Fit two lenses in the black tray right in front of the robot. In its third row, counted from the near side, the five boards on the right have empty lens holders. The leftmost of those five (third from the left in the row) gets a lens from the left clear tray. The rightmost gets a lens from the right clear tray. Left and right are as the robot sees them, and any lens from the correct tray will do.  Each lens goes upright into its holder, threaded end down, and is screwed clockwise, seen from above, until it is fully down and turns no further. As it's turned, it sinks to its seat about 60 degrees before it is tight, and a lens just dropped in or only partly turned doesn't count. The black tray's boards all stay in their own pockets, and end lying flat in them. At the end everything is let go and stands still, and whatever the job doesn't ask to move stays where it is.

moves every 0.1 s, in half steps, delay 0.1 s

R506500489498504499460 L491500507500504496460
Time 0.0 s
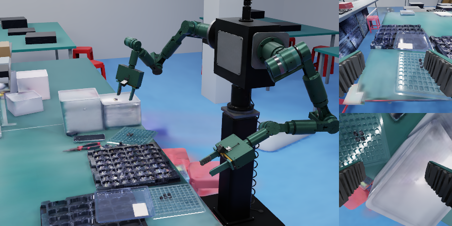C520 R434676796475597493416482551080e480647847 L533677584414540468466501594080e664652631

R513504481498508499460 L477494511499510491460
R512504485500506500460 L480492508498508495460
R512504485498506499462 L481494506496508494462
R516506480498508499473 L477498511498510489473
R517508478498508499484 L474496512498510489485
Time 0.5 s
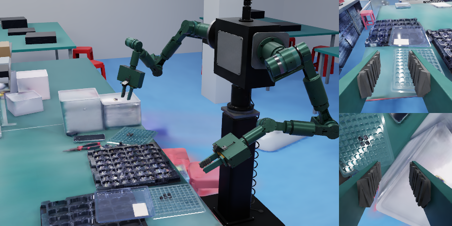C520 R437676791475597493419484556032e480648843 L529679587416547475473503596031e661654621

R517506477496508499495e500504487 L474496512497510490495
R512504485498506499500e500500496 L480496508498508495500e477506442
R511506487500506500500 L481496506498508493500e472504438
R513510481498508499500 L478500509497510490500
R517510478496508499500 L474500512499510491500
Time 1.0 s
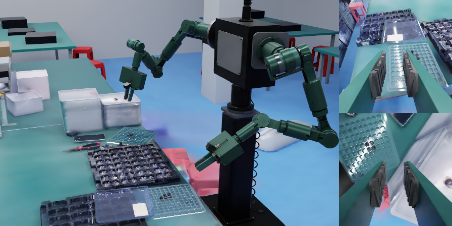C520 R440677786475597492423485562023e480649839 L525680591419556482482506598022e653657607

R517510478498508499500 L472500511498510489500
R512508485 L480496503498506493500
R512510485498506499500e501502496 L481498506498506495500
R513514481496510499500e504504495 L478506509497508490500
R514516480498508499500 L476506508498510489500e447500448
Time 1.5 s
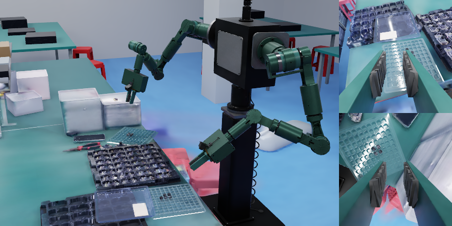C520 R443679780475597492427487567023e482651834 L519681594424563488491508599022e642660597

R514514480498508499500 L476504508500510489500e446498450
R511510487498506499500 L480502503498506493500
R510516489498506499500 L480502503498506495500
R514522486498508499500 L481508506498510493500
R514522484499508497500e510506497 L478508507499510491500
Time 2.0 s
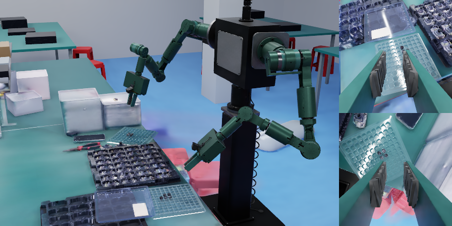C520 R445681775475596491432489572023e484653831 L515684598429571494501509600022e630660588

R514522486497508497500e506504500 L478508507499508491500
R512518490498506499500 L480502503498506493500
R512520492498508499500 L483508505498508493500
R510524489499508497500 L481512506499510491500
R511526487499508497500 L482514504500510489500
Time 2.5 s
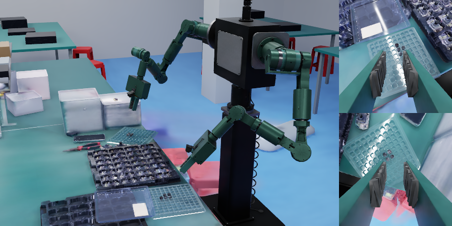C520 R448686771475596490437491577023e486655829 L511689601437577500511509599022e620660584

R513526488498510499500 L480514503499508491500
R511520493498506499500e508504507 L485508501498506493500
R508522495498506499500e506502513 L487508500498506493500
R506526496498508499500 L487516501499508491500
R508528495498508499500 L486518503499510491500
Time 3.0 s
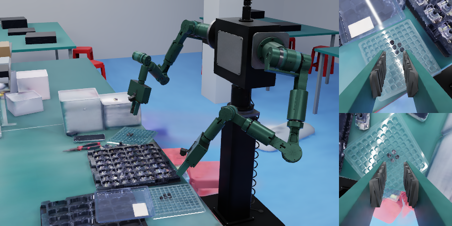C520 R450692768475596490442494582023e489657828 L509694603445584505520508598022e611659581

R509530493498510499500 L485520501499510491500
R508522495498506499500 L488512498498506493500
R507522498498506499500 L490510498498504493500
R507528498498508499500 L490518498499508491500
R508530496499508497500e511504510 L490518498499508491500
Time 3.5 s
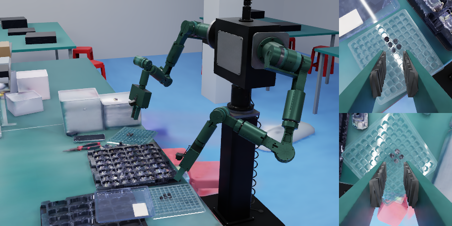C520 R451698766475596490448495585023e494660828 L507700604454589509530506595022e604658579

R507526498497508497500e508504512 L490516498499506491500
R506522500498506499500 L490514498498506493500
R506522500498506499500 L491512497500506494500
R504520501498506499500 L492512497500506494500
R503520503498506499500 L492510497500504496500
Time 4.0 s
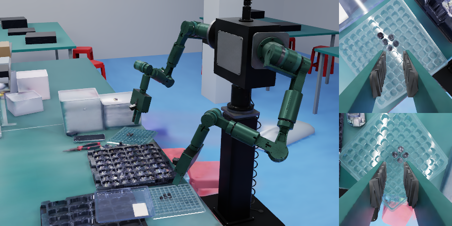C520 R451703765475596489453498588023e497661829 L506705605464592512537503593022e598656579

R504518501 L492508497499504497500
R504516501500504500500 L492506497499504497500
R504514501500506500500 L492506497500504496500
R505514504e500498511 L493506495
R505514504498504499500e497498514 L493504495499502497500
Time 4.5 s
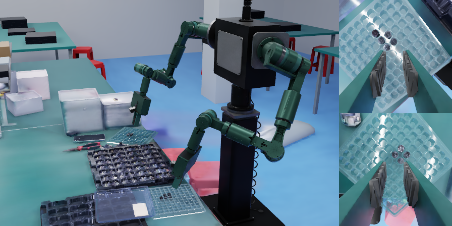C520 R451707764475596489457499590023e499662829 L506709605469594513542501591022e594656579

R503512503 L495504496
R503510503 L493502495500502500500
R503508503 L493500495
R504508501501504498500 L493500495498500499500
R503510503 L495500496
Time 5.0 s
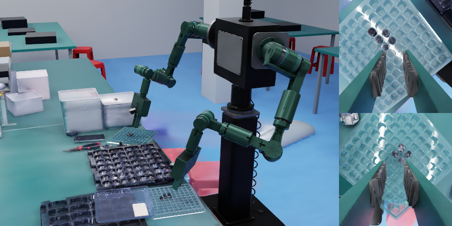C520 R451709764475596489459500591023e499662830 L506711606472595514544500590022e593655579

R503510503 L493500495500500500500
R505508504 L494500493
R506508502500502500500 L494500493498500499500
R503508503 L493500495498502499500
R503508503498502499500e498498512 L493500495
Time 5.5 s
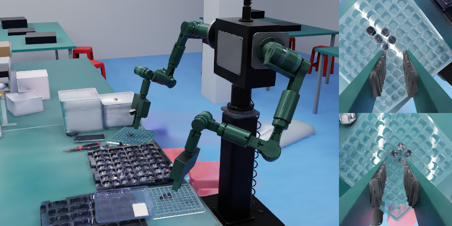C520 R451710764475596489460500592023e499662830 L506712606474596514546500589022e591655579

R503508503e498498512 L494500493500500500500
R503508503 L496500494
R506508502500502500500 L493500495498500499500
R505508504 L493502495
R503508503 L493500495500502500500
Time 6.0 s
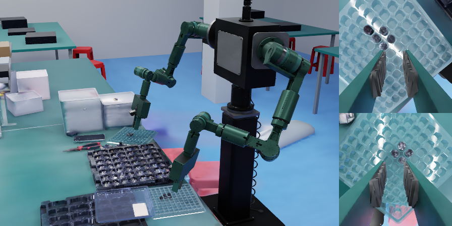C520 R451711764475596489461501592023e499662831 L506713606476596514547499588022e590655579

R503508503500502500500 L494498493
R505506504 L494496493
R505504504 L493496495
R503504503 L493496495
R503504503 L494496493
R503504503 L497498497
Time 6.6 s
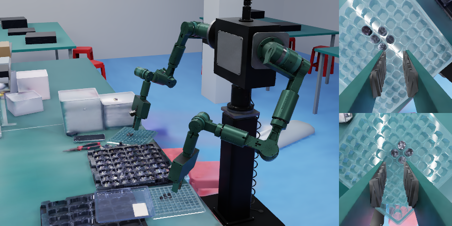C520 R451712764475596489462501593023e500662831 L506714606477596515548498588022e589655579

hold
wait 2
R497502503 L495500496
R493504506 L494502493
R493506506 L492504493
R494508504 L494506493
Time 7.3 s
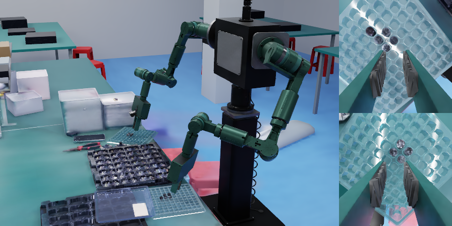C520 R451713765475596489462501593023e500662832 L505714605477596514548499588022e589654579

R494508504 L493506495
R496506505 L495506496
R497506503 L495504496
R497506503500498500500 L494504498
R497506503 L496504499
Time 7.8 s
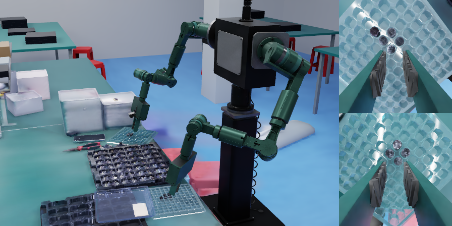C520 R450715766475596489462501593023e500662833 L503715603477596514548499588022e588654579

R497504501 L498502499
R499504502 L498502499
R499506502 L498504499
R499506502 L497504497
R499504502e492496505 L498504499500502500500
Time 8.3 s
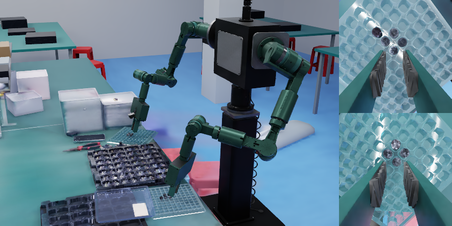C520 R449716767475596489462501592023e500662834 L502716602477596514548499588022e588654579

R497504501e491494507 L498504499
R497504501 L498504499
L498504499
R500504500501498498500 L501504498
R500504500 L501504498
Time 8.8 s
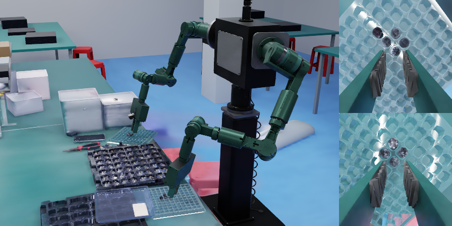C520 R449717767475596489462501592023e500662835 L502717602477596514548499587022e587654579

R500504500 L501504498
L500504500
R500504500 L500504500
hold
hold
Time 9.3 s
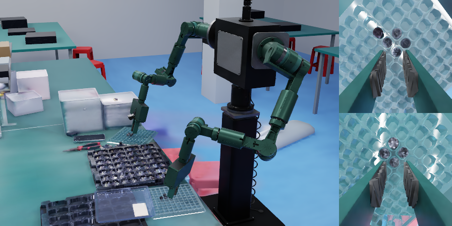C520 R449718767476596489461501592023e499662835 L502718602476596514548499588022e587654579

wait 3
R500500500500498500500 L502502501
R501502498500496500500 L502504501
L502504501
R501502498500498500500 L502504501
L502504501
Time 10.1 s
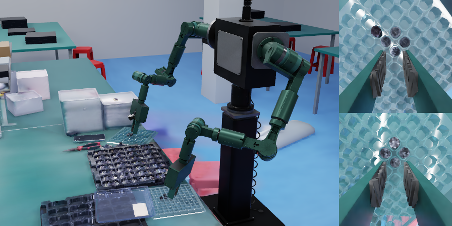C520 R449718767476596489460501592023e499662835 L502718602476596515548499587022e588654579

R503504499 L500504500
R503506499 L500506500
R501504498 L500504500
R500504500 L500504500
R500506500 L500506500
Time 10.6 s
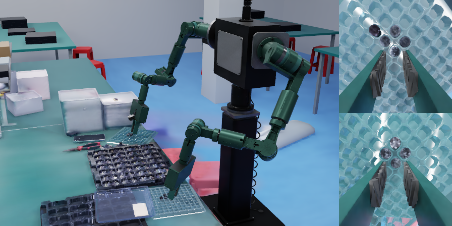C520 R449719767476596488460501592023e499662835 L502720602476596515548499587022e588655579

R500504500 L502504501
R501502498500498500486 L500500500498502499486
R501500498500498500486 L500500500498502499486
R500500500500498500494 L500502500500500500494
hold
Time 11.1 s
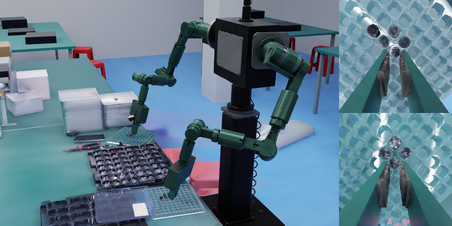C520 R449720767476596488459501591013e499662835 L502720602477596514549499587013e588655580

hold
hold
R500500500500500500504 L500500500500500500504
hold
hold
hold
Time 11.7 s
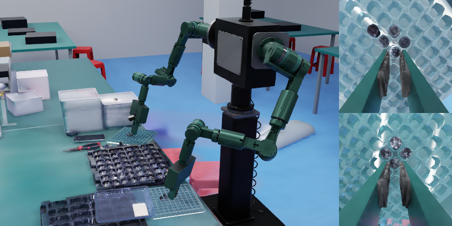C520 R449720767476596488459501591013e499662835 L502720602477596514549499587013e588655580

R498494499 L499492497
R494488500499502502500 L497486497
R496486500 L498486499
R500486500 L500486500
R500480500 L500480500
R500476500 L500476500
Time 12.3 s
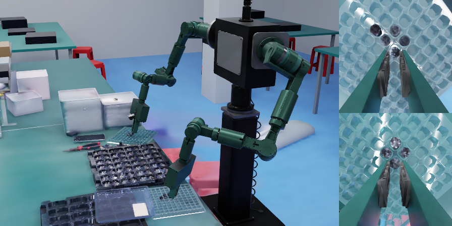C520 R449717767476596488459501591013e499661835 L502718602477596514549499587013e587654579

R501474498500490500500 L496470505502496501500
R501474496500482500500 L492466510501492503500
R496478492500484500500 L488476515499494502500
R494484487500486500500 L484486520500494500500
R495486485500486500500 L482488521
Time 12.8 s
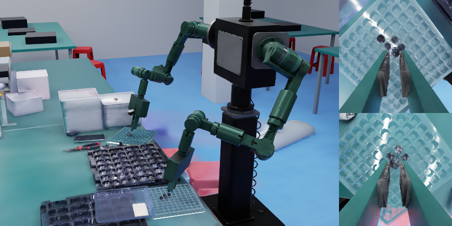C520 R449711766477596486450501586013e495659836 L500711604476596513545499589013e585654580

R495486485500486500500 L482488521500496500500
R495486485500486500500 L484488520500494500500
R497492490500492500500 L489492513
R496496488500492500500 L489496513500496500500
R494496481500488500500 L485496518500494500500
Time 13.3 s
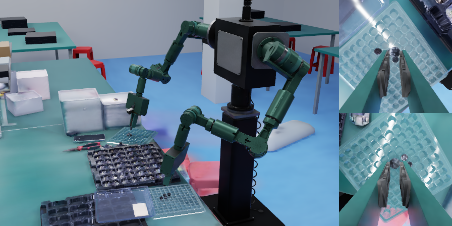C520 R448708762479596483440501580013e491657835 L496708609475596512541499591013e580654583

R494494476500486500500 L482496521499496502500
R494494476500486500500 L481494523499496502500
R494494476500488500500 L481494523502494501500
R495494483500490500500 L486496516
R495496483498490499500 L486498516500496500500
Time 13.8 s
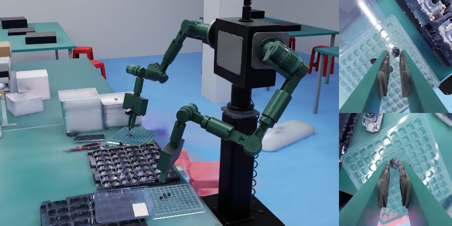C520 R446706757481596481431500572013e487655831 L492707614474596511537499593013e575654588

R494498481498488499500 L482498519500494500500
R492496480500488500500 L482496521499496502500
R492496480500488500500 L482496521499496502500
R493498478500486500500 L481498523502494501500
R495498483500488500500 L484498520
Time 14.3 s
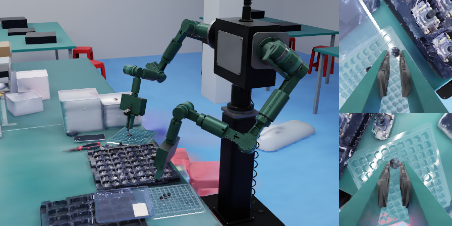C520 R444706752484596479423501564013e484653829 L487707619473596510532500595013e571654592

R495498483499490502500 L485498518500496500500
R494498481500488500500 L482498519499494502500
R493498478500486500500 L481498523501496503500
R493498478500488500500 L481500523502496501500
R493498478500488500500 L482498521500494500500
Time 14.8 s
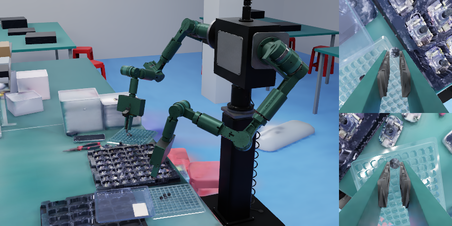C520 R443705747486596477416500554013e482651825 L483706624472596509528499596013e567654597

R494498483500490500500 L485498518
R495500483500490500500 L485500518500496500500
R494500481500488500500 L482500519500494500500
R492500480498486499500 L481498523501494503500
R493500478498486499500 L481498523
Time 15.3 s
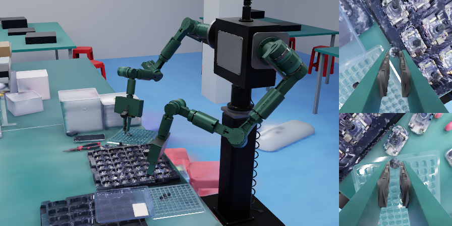C520 R441705742489596476410501544013e479649821 L478706629471595507523500597013e563653602

R495500479500488500500 L482500521500496500500
R495498483500490500500 L486500516
R495500483500490500500 L485500518500496500500
R494500481500488500500 L482500521500494500500
R493500478500488500500 L481500523501494503500
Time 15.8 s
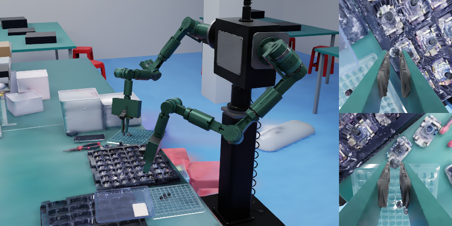C520 R440706738492596474406501533013e477647817 L474707634471595506519500598013e559651607

R493500478500486500500 L482500521501494503500
R492500480500486500500 L482500521
R495500485500490500500 L485500518500496500500
R495500483500490500500 L485500518
R494502481500488500500 L484500520500496500500
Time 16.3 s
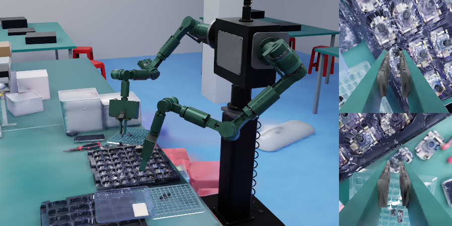C520 R438706733495596474402501522013e475644813 L469707639470595505515500599013e556650612

R493500478498488499500 L482500521500494500500
R493500478498488499500 L481500523502494501500
R495502479500486500500 L481500523501494503500
R495502483500490500500 L485500518
R495500483499490502500 L485500518500496500500
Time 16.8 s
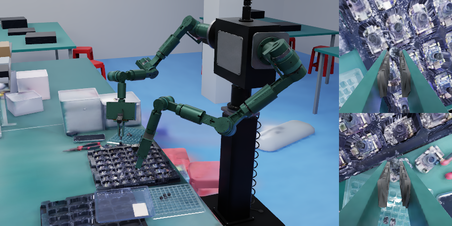C520 R436707728498596473400501510013e473641807 L464708644469595503510500600013e552647618

R494502481499488502500 L482502519
R493502478500488500500 L481502523500496500500
R493502478500486500500 L481502523501494503500
R495502479500486500500 L483500523501494503500
R495500483500490500500 L487502517
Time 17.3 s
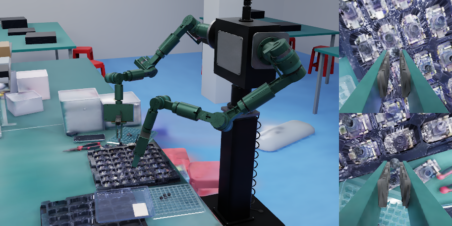C520 R435707723501596473400500498013e472638801 L460709650468595502505500600013e549644624

R495500485500492500500 L486502516500498500500
R495502485500492500500 L486502516500496500500
R495502483500492500500 L487500519
R497502486500492500500 L488502515500496500500
R496502488500492500500 L489502513e488484504
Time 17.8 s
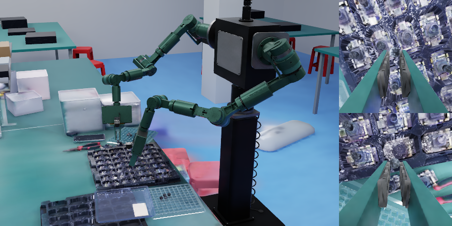C520 R433708719504596473401501489013e471634796 L456710654468595501502500600013e546641629

R496502488500492500500 L489500513502498501500e489486500
R497502490500494500500 L492500510502498501500
R497500490500494500500 L492502510
R496500492 L492502510499498502500
R496500492498496499500 L495500509
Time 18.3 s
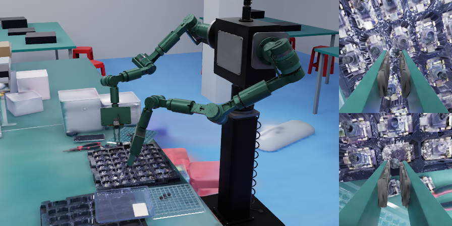C520 R433709716505596474402501483013e471631792 L454710656468595500499500600013e543637631

R498502495 L496500505
R500502496500498500500 L496500505500498500500e491488497
R500502496 L495502507e491488497
R498502495500496500500 L495502507
R500500496 L496502505502498501500
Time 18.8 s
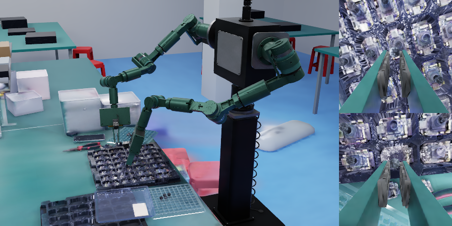C520 R432710715506596474402501480013e471629790 L453711658467594499498500600013e542635632

R500500496 L498502506
R500502496500498500500 L499500504
R500502496 L496500505
R499500497500498500500 L496502505500498500500
R499500497 L498502506
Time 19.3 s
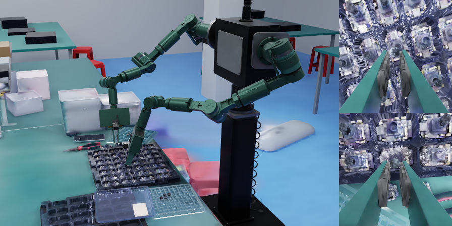C520 R432710714507596474403501478013e471628788 L452711658467594499497500600013e541635633

R500502496500496500500 L498500506e492488499
R500502496 L497500503e491488497
R500500496 L497502503
R499500497500498500500 L496500505500498500500
R499500497 L498500506
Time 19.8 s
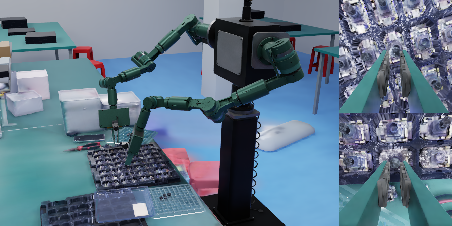C520 R432710714508596474403501475013e470626786 L451712659467594499496500600013e540633634

R500502496500498500500 L498500506
R499502497
hold
hold
hold
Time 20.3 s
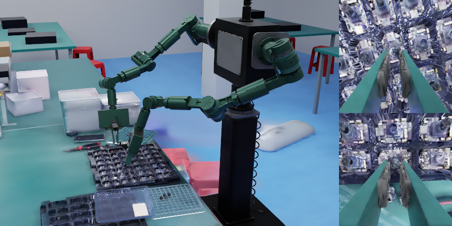C520 R431711713508596474403501474013e470625785 L451712660467594499496500600013e540632635

R501500498 L498502499
R501502496
R501504496 L496500499
R501502496 L496502499
R501502496 L496502499
hold
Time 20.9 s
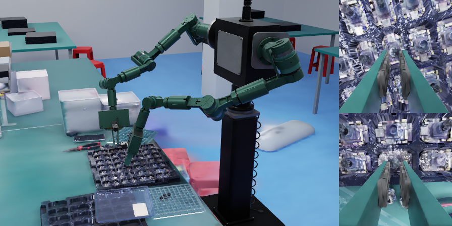C520 R432711712508596474403501474013e471625784 L450712660467594499495500600013e540631636

R501502498 L498502499
R501504498 L498504499
R501504498 L498504499e493490495
R501506498 L498504499e493490495
R501506498 L497504497
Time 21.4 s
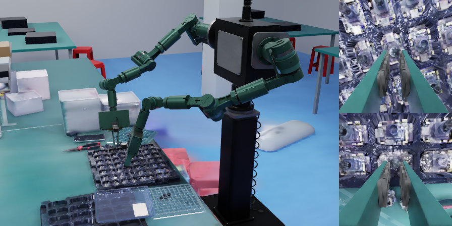C520 R432712712508596474403501474013e471624783 L450713660467595499496500600013e539630636

L496502499
hold
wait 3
R502504501 L501504496
R505510504 L505510493501498498500
R501508503 L501510496
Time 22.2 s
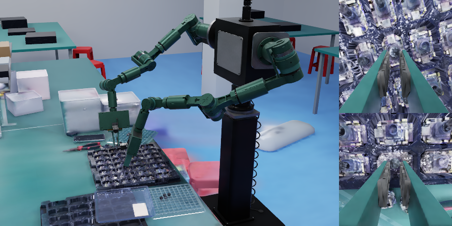C520 R432713711508596474403501474013e471624782 L450713659467594499495500600013e539630636

R498504499 L499512504500502500500
R499506497 L498512506
R500510500 L497512501
R502506505500508500500 L501506498500502500500
R502502507500516500500 L503500497502506501500
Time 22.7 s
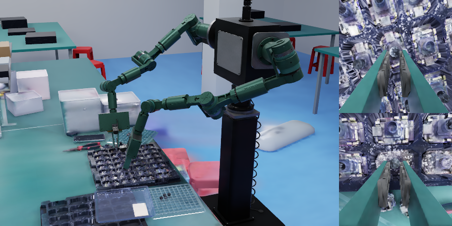C520 R432714711507596473403500475013e471624782 L449716659467594499496500600013e539629639

R503506510502524501500 L504502495501512498500
R502506507502532501500 L504502495501518498500e497500473
R502506505500534500500 L501500498502518501500e497502467
R503506503500532500500 L501502496500518500500
R504506501500532500500 L500500500500518500500
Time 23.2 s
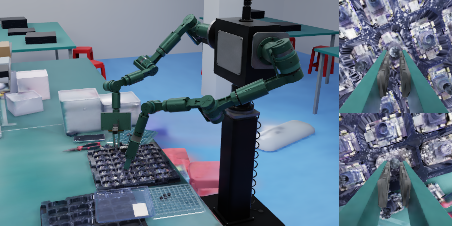C520 R432715712500596472400500502013e474633788 L450716659468595504510499599013e539631632

R504504500500534500500 L499500497500518500500
R504502500500534500500 L497502497499518502500
R505502498500534500500 L494500498499516502500
R504502500501534498500 L495502496500516500500
R504502500501532498500 L498502495500518500500
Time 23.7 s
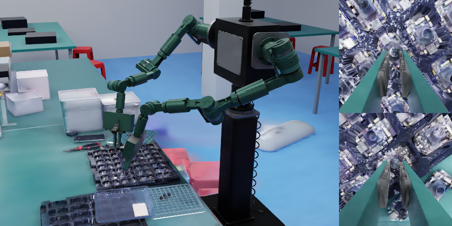C520 R432715711491596473406500535013e477638790 L449717659468594510528500596013e538630630

R504502500500532500500 L499504497500518500500
R504500500500534500500 L498504499500518500500
R504502500500534500500 L500498500500518500500
R504502501500534500500 L501496498503518499500
R504502500502534501500 L502498501503518499500
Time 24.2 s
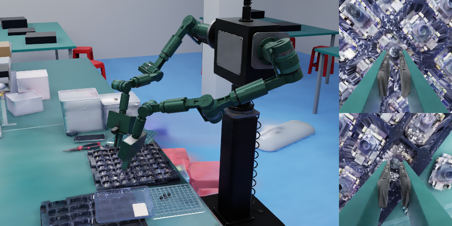C520 R433715711483596477423501563013e481640788 L449717658470594516545500589013e537629630

R504502500502534501500 L500498506500518500500
R504502500501534498500 L499500504500510500500
R504504501501532498500
R503502499500528500500
R503498499500524500500
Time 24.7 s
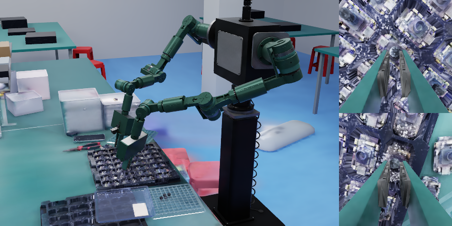C520 R433715710477596484447501585013e485641783 L449717659472594519554499584013e536627631

R501498498500520500500
R501500498500512500500 L500502500
R503500499500520500500
R503500499500532500500
R501500496500532500500 L500498500
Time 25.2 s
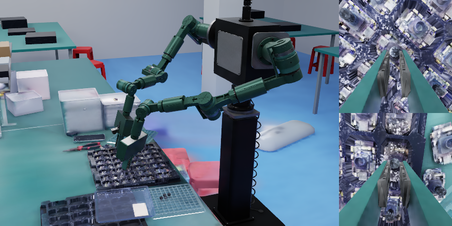C520 R434715710474596490465501594013e487640779 L449717658472594519554499584013e536627632

R500500496500532500500 Le499498487
R501500496500518500500
R501498496500518500500
R499502497500532500500
R501502496500534500500 L500502500
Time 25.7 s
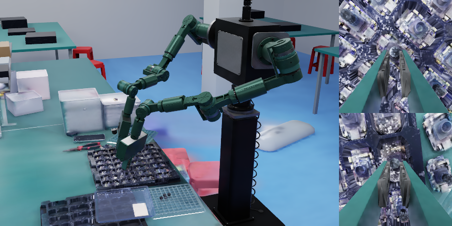C520 R434715710473596497491501600013e489636773 L449716658472594519554499584013e536626631

R501498496500532500500 L499506502
R500498496500534500500 L499504502
R500498496500534500500 L499498502
R500496496500518500500
R498494495 L503500499
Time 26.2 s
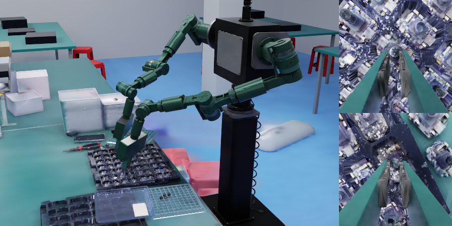C520 R434715709473596505522501598013e489625764 L448717658472594519554499584013e536626632

R500502500
hold
L500500500
hold
hold
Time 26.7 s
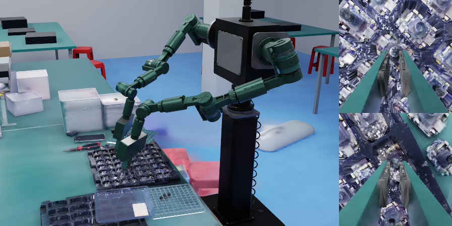C520 R434716709473596505523501597013e489624763 L449717659472594519554499584013e536626631

hold
hold
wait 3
R500500500500500500514 L500500500500500500514
R500500500500500500512 L500500500500500500511
R500500500500500500505 L500500500500500500505
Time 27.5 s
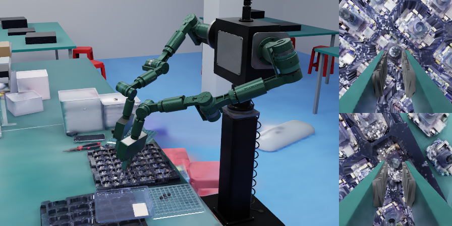C520 R434716709473596506523501597022e489624763 L449717659472594519553499584022e536626630

hold
hold
hold
R499500504500488500500 L501502498499494502500
R499502508500474500500 L504504495499486502500
R500504506500470500500 L501502498499484502500
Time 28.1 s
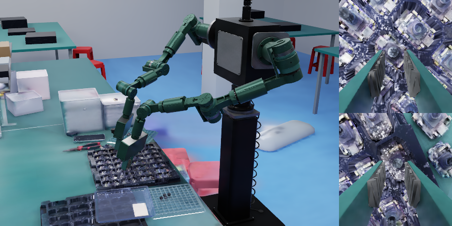C520 R434715709472596503516501599025e489627765 L449717659471594518550499587024e536628629

R500504504502468501500 L496500500500482504500
R499502504500468500500 L497500503502482505500
R500502504500468500500 L499500502501484503500
R499502504500468500500 L501500498499482502500
R499502504500468500500 L500500500501482503500
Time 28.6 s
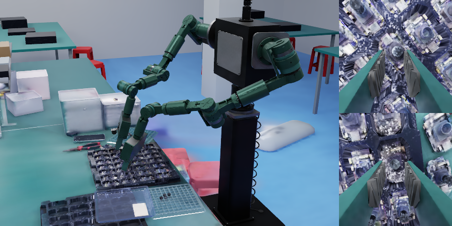C520 R434715710473596495484501599025e489637774 L449717659466593513534499594024e538631625

R497500503500468500500 L500500504500484504500
R497502501500470500500 L500500506500484504500
R497500501500482500500 L500500504499492502500
R497500501500480500500 L499500502499490502500
R500500500500470500500 L497500501501482503500
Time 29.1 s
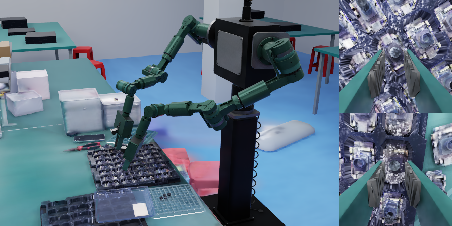C520 R433716710475596488459501591025e487640780 L449717659462592508520500598024e540633625

R497500503499468502500 L497500501501482503500
R497500501499468502500 L497500501500484504500
R497500501500472500500 L498500499499486504500
R496498500500478500500 L499500497499486502500
R496496500500480500500 L499500497499488502500
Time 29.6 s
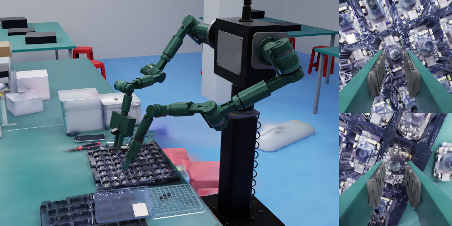C520 R433716710479596481435500576025e484641785 L448717660458591503505499600024e541634627

R498498499500488500500
R497500501500484500500 L500500500499490502500
R499502502500472500500 L498500499501484503500
R497502501500468500500 L497500501501484503500
R498500499500468500500 L497498501499482504500
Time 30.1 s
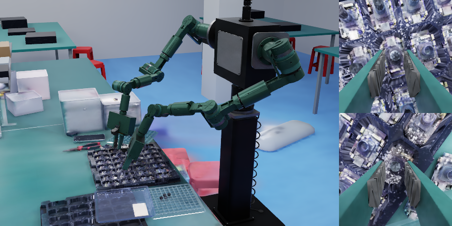C520 R433716710483596477420500560025e482641788 L448717660457590498493499600024e541634629

R498498499500476500500 L497498501499486504500
R498500499500484500500 L497496501499492502500e494490504
R498500499498484499500 L496496500499492502500e492488504
R499500502500484500500 L494494498499490504500
R499500502500492500500
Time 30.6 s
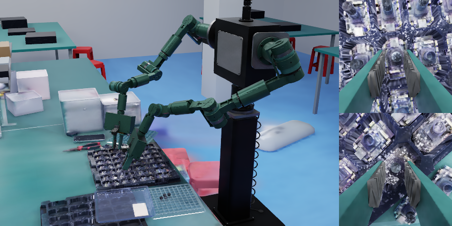C520 R433716710488596474409501542025e479639789 L447717660455589492481500598024e541633633

R499500497500484500500 L498500499499492502500
R498500499500470500500 L496500499499484502500
R498498499498468499500 L497498503499482504500
R498498499498470499500 L496496505500482504500
R499498497500484500500 L499498504501492503500
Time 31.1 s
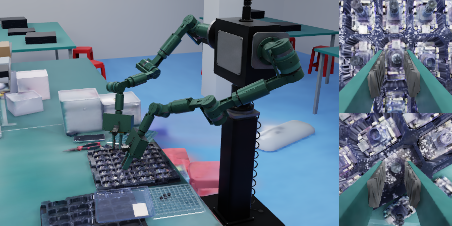C520 R433716710495596472402501520025e477636789 L447717659455588485468500595024e541632639

hold
hold
hold
hold
R502502501500500500493 L500500500500500500493
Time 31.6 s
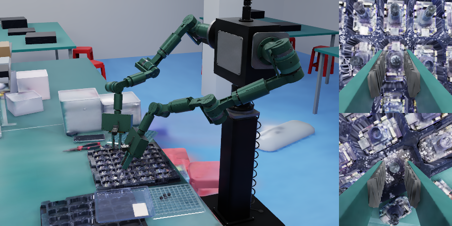C520 R432716711496596472401501516025e476635788 L446716659454587484466500594024e541632640

R502502501500500500493 L499500502500500500493
R503502499 L501500503
R504502500 L500500504
R504504500 L501502503
R502504501 L500500504
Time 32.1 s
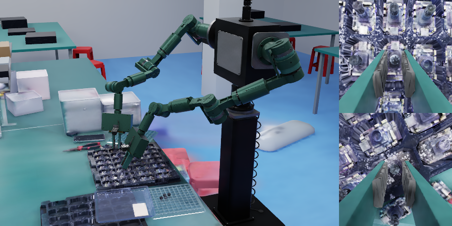C520 R432715710496596471401500516019e476635788 L446716660454587484466500594018e541632641

R502502501500498500489 L499500502500500500490
R502500501500498500489 L500500500500500500490e495494492
L499500502500502500495e495496492
hold
hold
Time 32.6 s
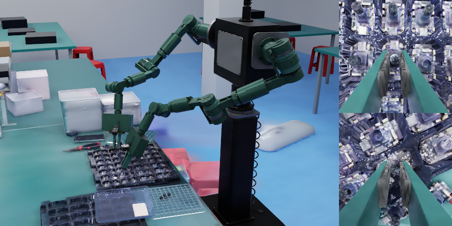C520 R432716710496596471401500516013e476635788 L446716660454587484467500594013e540631640

R500500500500500500504 L500500500500500500504
hold
hold
hold
R499502502502508501500 L504502501500506500500
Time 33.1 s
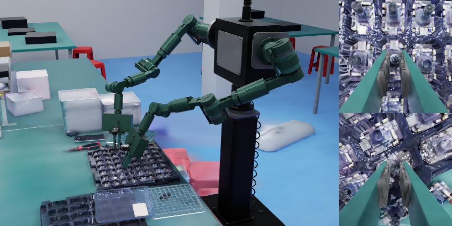C520 R432716710496596471401500516013e476636789 L446716660454587484467500594013e540631640

R500504504503516499500 L506504500501510498500
R502504501501524498500 L501506496500516500500
R505502498500530500500 L498504499500522500500
R505502498500516500500 L501502498500514500500
R502502501500518500500 L504500501500514500500
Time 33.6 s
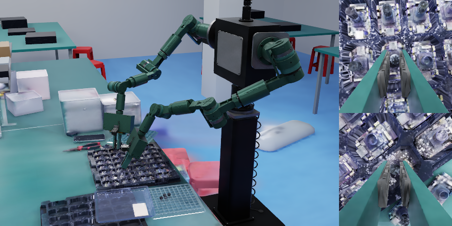C520 R432716710491596472406501534013e478638789 L446716660452587490479500598013e540633632

R499500502500530500500 L506500502501520498500
R501500503500532500500 L504500500501522498500
R502500501500532500500 L503502499500524500500
R501502498500532500500 L499502497500524500500
R500502500500532500500 L499498497500522500500
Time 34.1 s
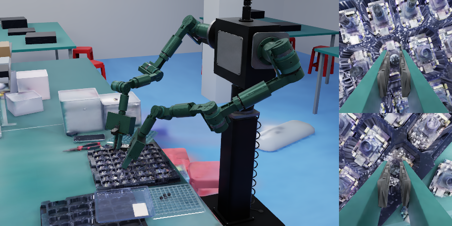C520 R433716710484596476419501558013e481640788 L447716660452588500499500600013e540634623

R502500501502532501500 L501496498500522500500
R502500501502532501500 L499496497500524500500
R500500500500534500500 L498498499502524501500
R500500500501534498500 L500500500502522501500
R500500500501530498500 L499502497500520500500
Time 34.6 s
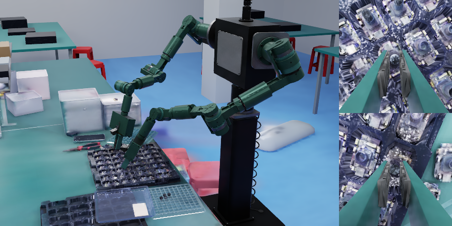C520 R432716709477596482441501581013e485641784 L447716660453587511522500598013e540633616

R501500498500526500500 L499502497500518500500
R503500499500520500500 L499500497500514500500
R503500499500524500500 L500500500500516500500
R502500501500530500500 L500500500500522500500
R500500500500532500500 L500500500500524500500
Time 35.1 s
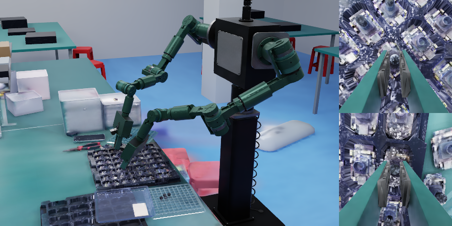C520 R432716710473596489463500593013e487639779 L446716660455587519539500592013e540632613

R501500498500534500500 L500500500500522500500
R500500500500500500500 L500500500500500500500
R500500500500500500500 L500500500500500500500
R499502502500512500500 L500502500498508499500
hold
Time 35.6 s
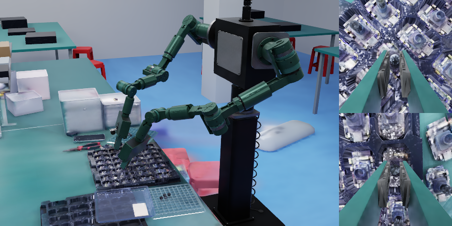C520 R432716710472596493478501598013e488638775 L446716660458587524549500587013e539631612

hold
hold
hold
L501498503502506501500
L502500505502510501500
L501502503500516500500
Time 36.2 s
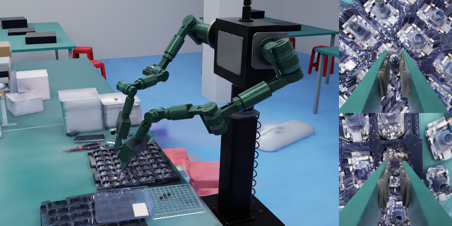C520 R432716710472596493479500598013e488637775 L446716660459587526552499586013e539631612

L502500501498520499500
L501498503500520500500
L501498503500522500500
L503500503501522498500
L500500500500500500500
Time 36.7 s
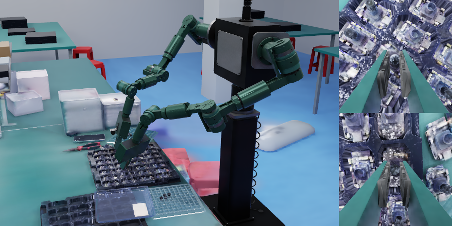C520 R432716710472596493479500598013e488637775 L446716660464587532567500575013e538629614

L500500500500500500500
L502502501500508500500
hold
hold
hold
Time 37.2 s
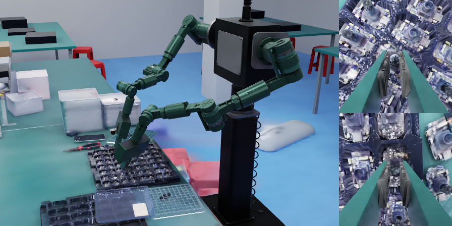C520 R432716710472596493479500598013e488637775 L447716660465588533568500573013e537628615

R500500500500500500515 L501500503500502500514
R500500500500500500515 L499500502500500500514
R500500500500500500508 L500500500500498500508
hold
hold
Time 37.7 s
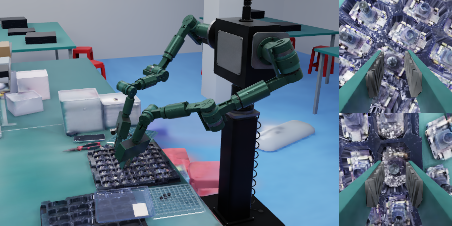C520 R432716710472596494479500598028e488637775 L447716661465587534569499573027e537628615

hold
R501488503 L499488497
R501478503 L500476494
R503462503 L503458492
R506446502 L502442494
R506440500 L503440491
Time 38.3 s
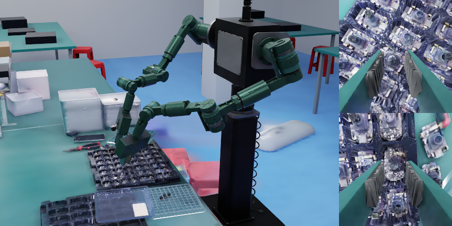C520 R433710710472596494479501598028e488638776 L448710660466588534569499573027e537627609

R508440501 L506442489
R508454501 L506456489
R508466501 L505468491
R504484501 L502484494
L499496497
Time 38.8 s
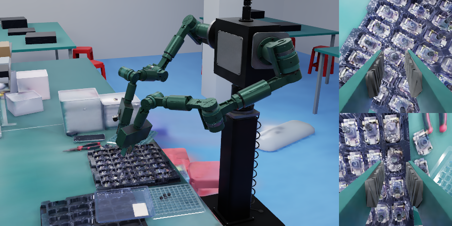C520 R436698711473596494479500598028e488638776 L449698658466588534569499573027e537623601

hold
hold
hold
hold
hold
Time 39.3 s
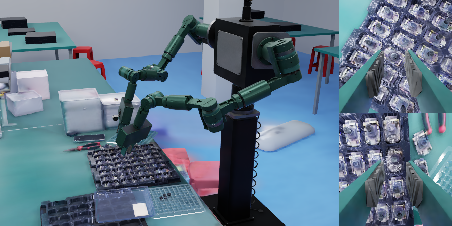C520 R436698711472596494479500598028e487638776 L449698658465588534569499573027e537622600

hold
hold
hold
hold
hold
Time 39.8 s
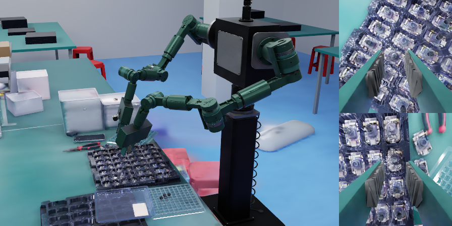C520 R436698711472596494479500598028e487638776 L449698658465588534569499573027e537622600

hold
hold
hold
hold
hold
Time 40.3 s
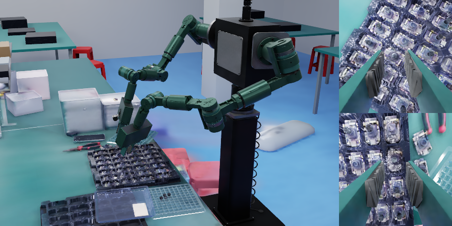C520 R436698711472596494479500598028e487638776 L449698658465588534569499573027e537622600

done
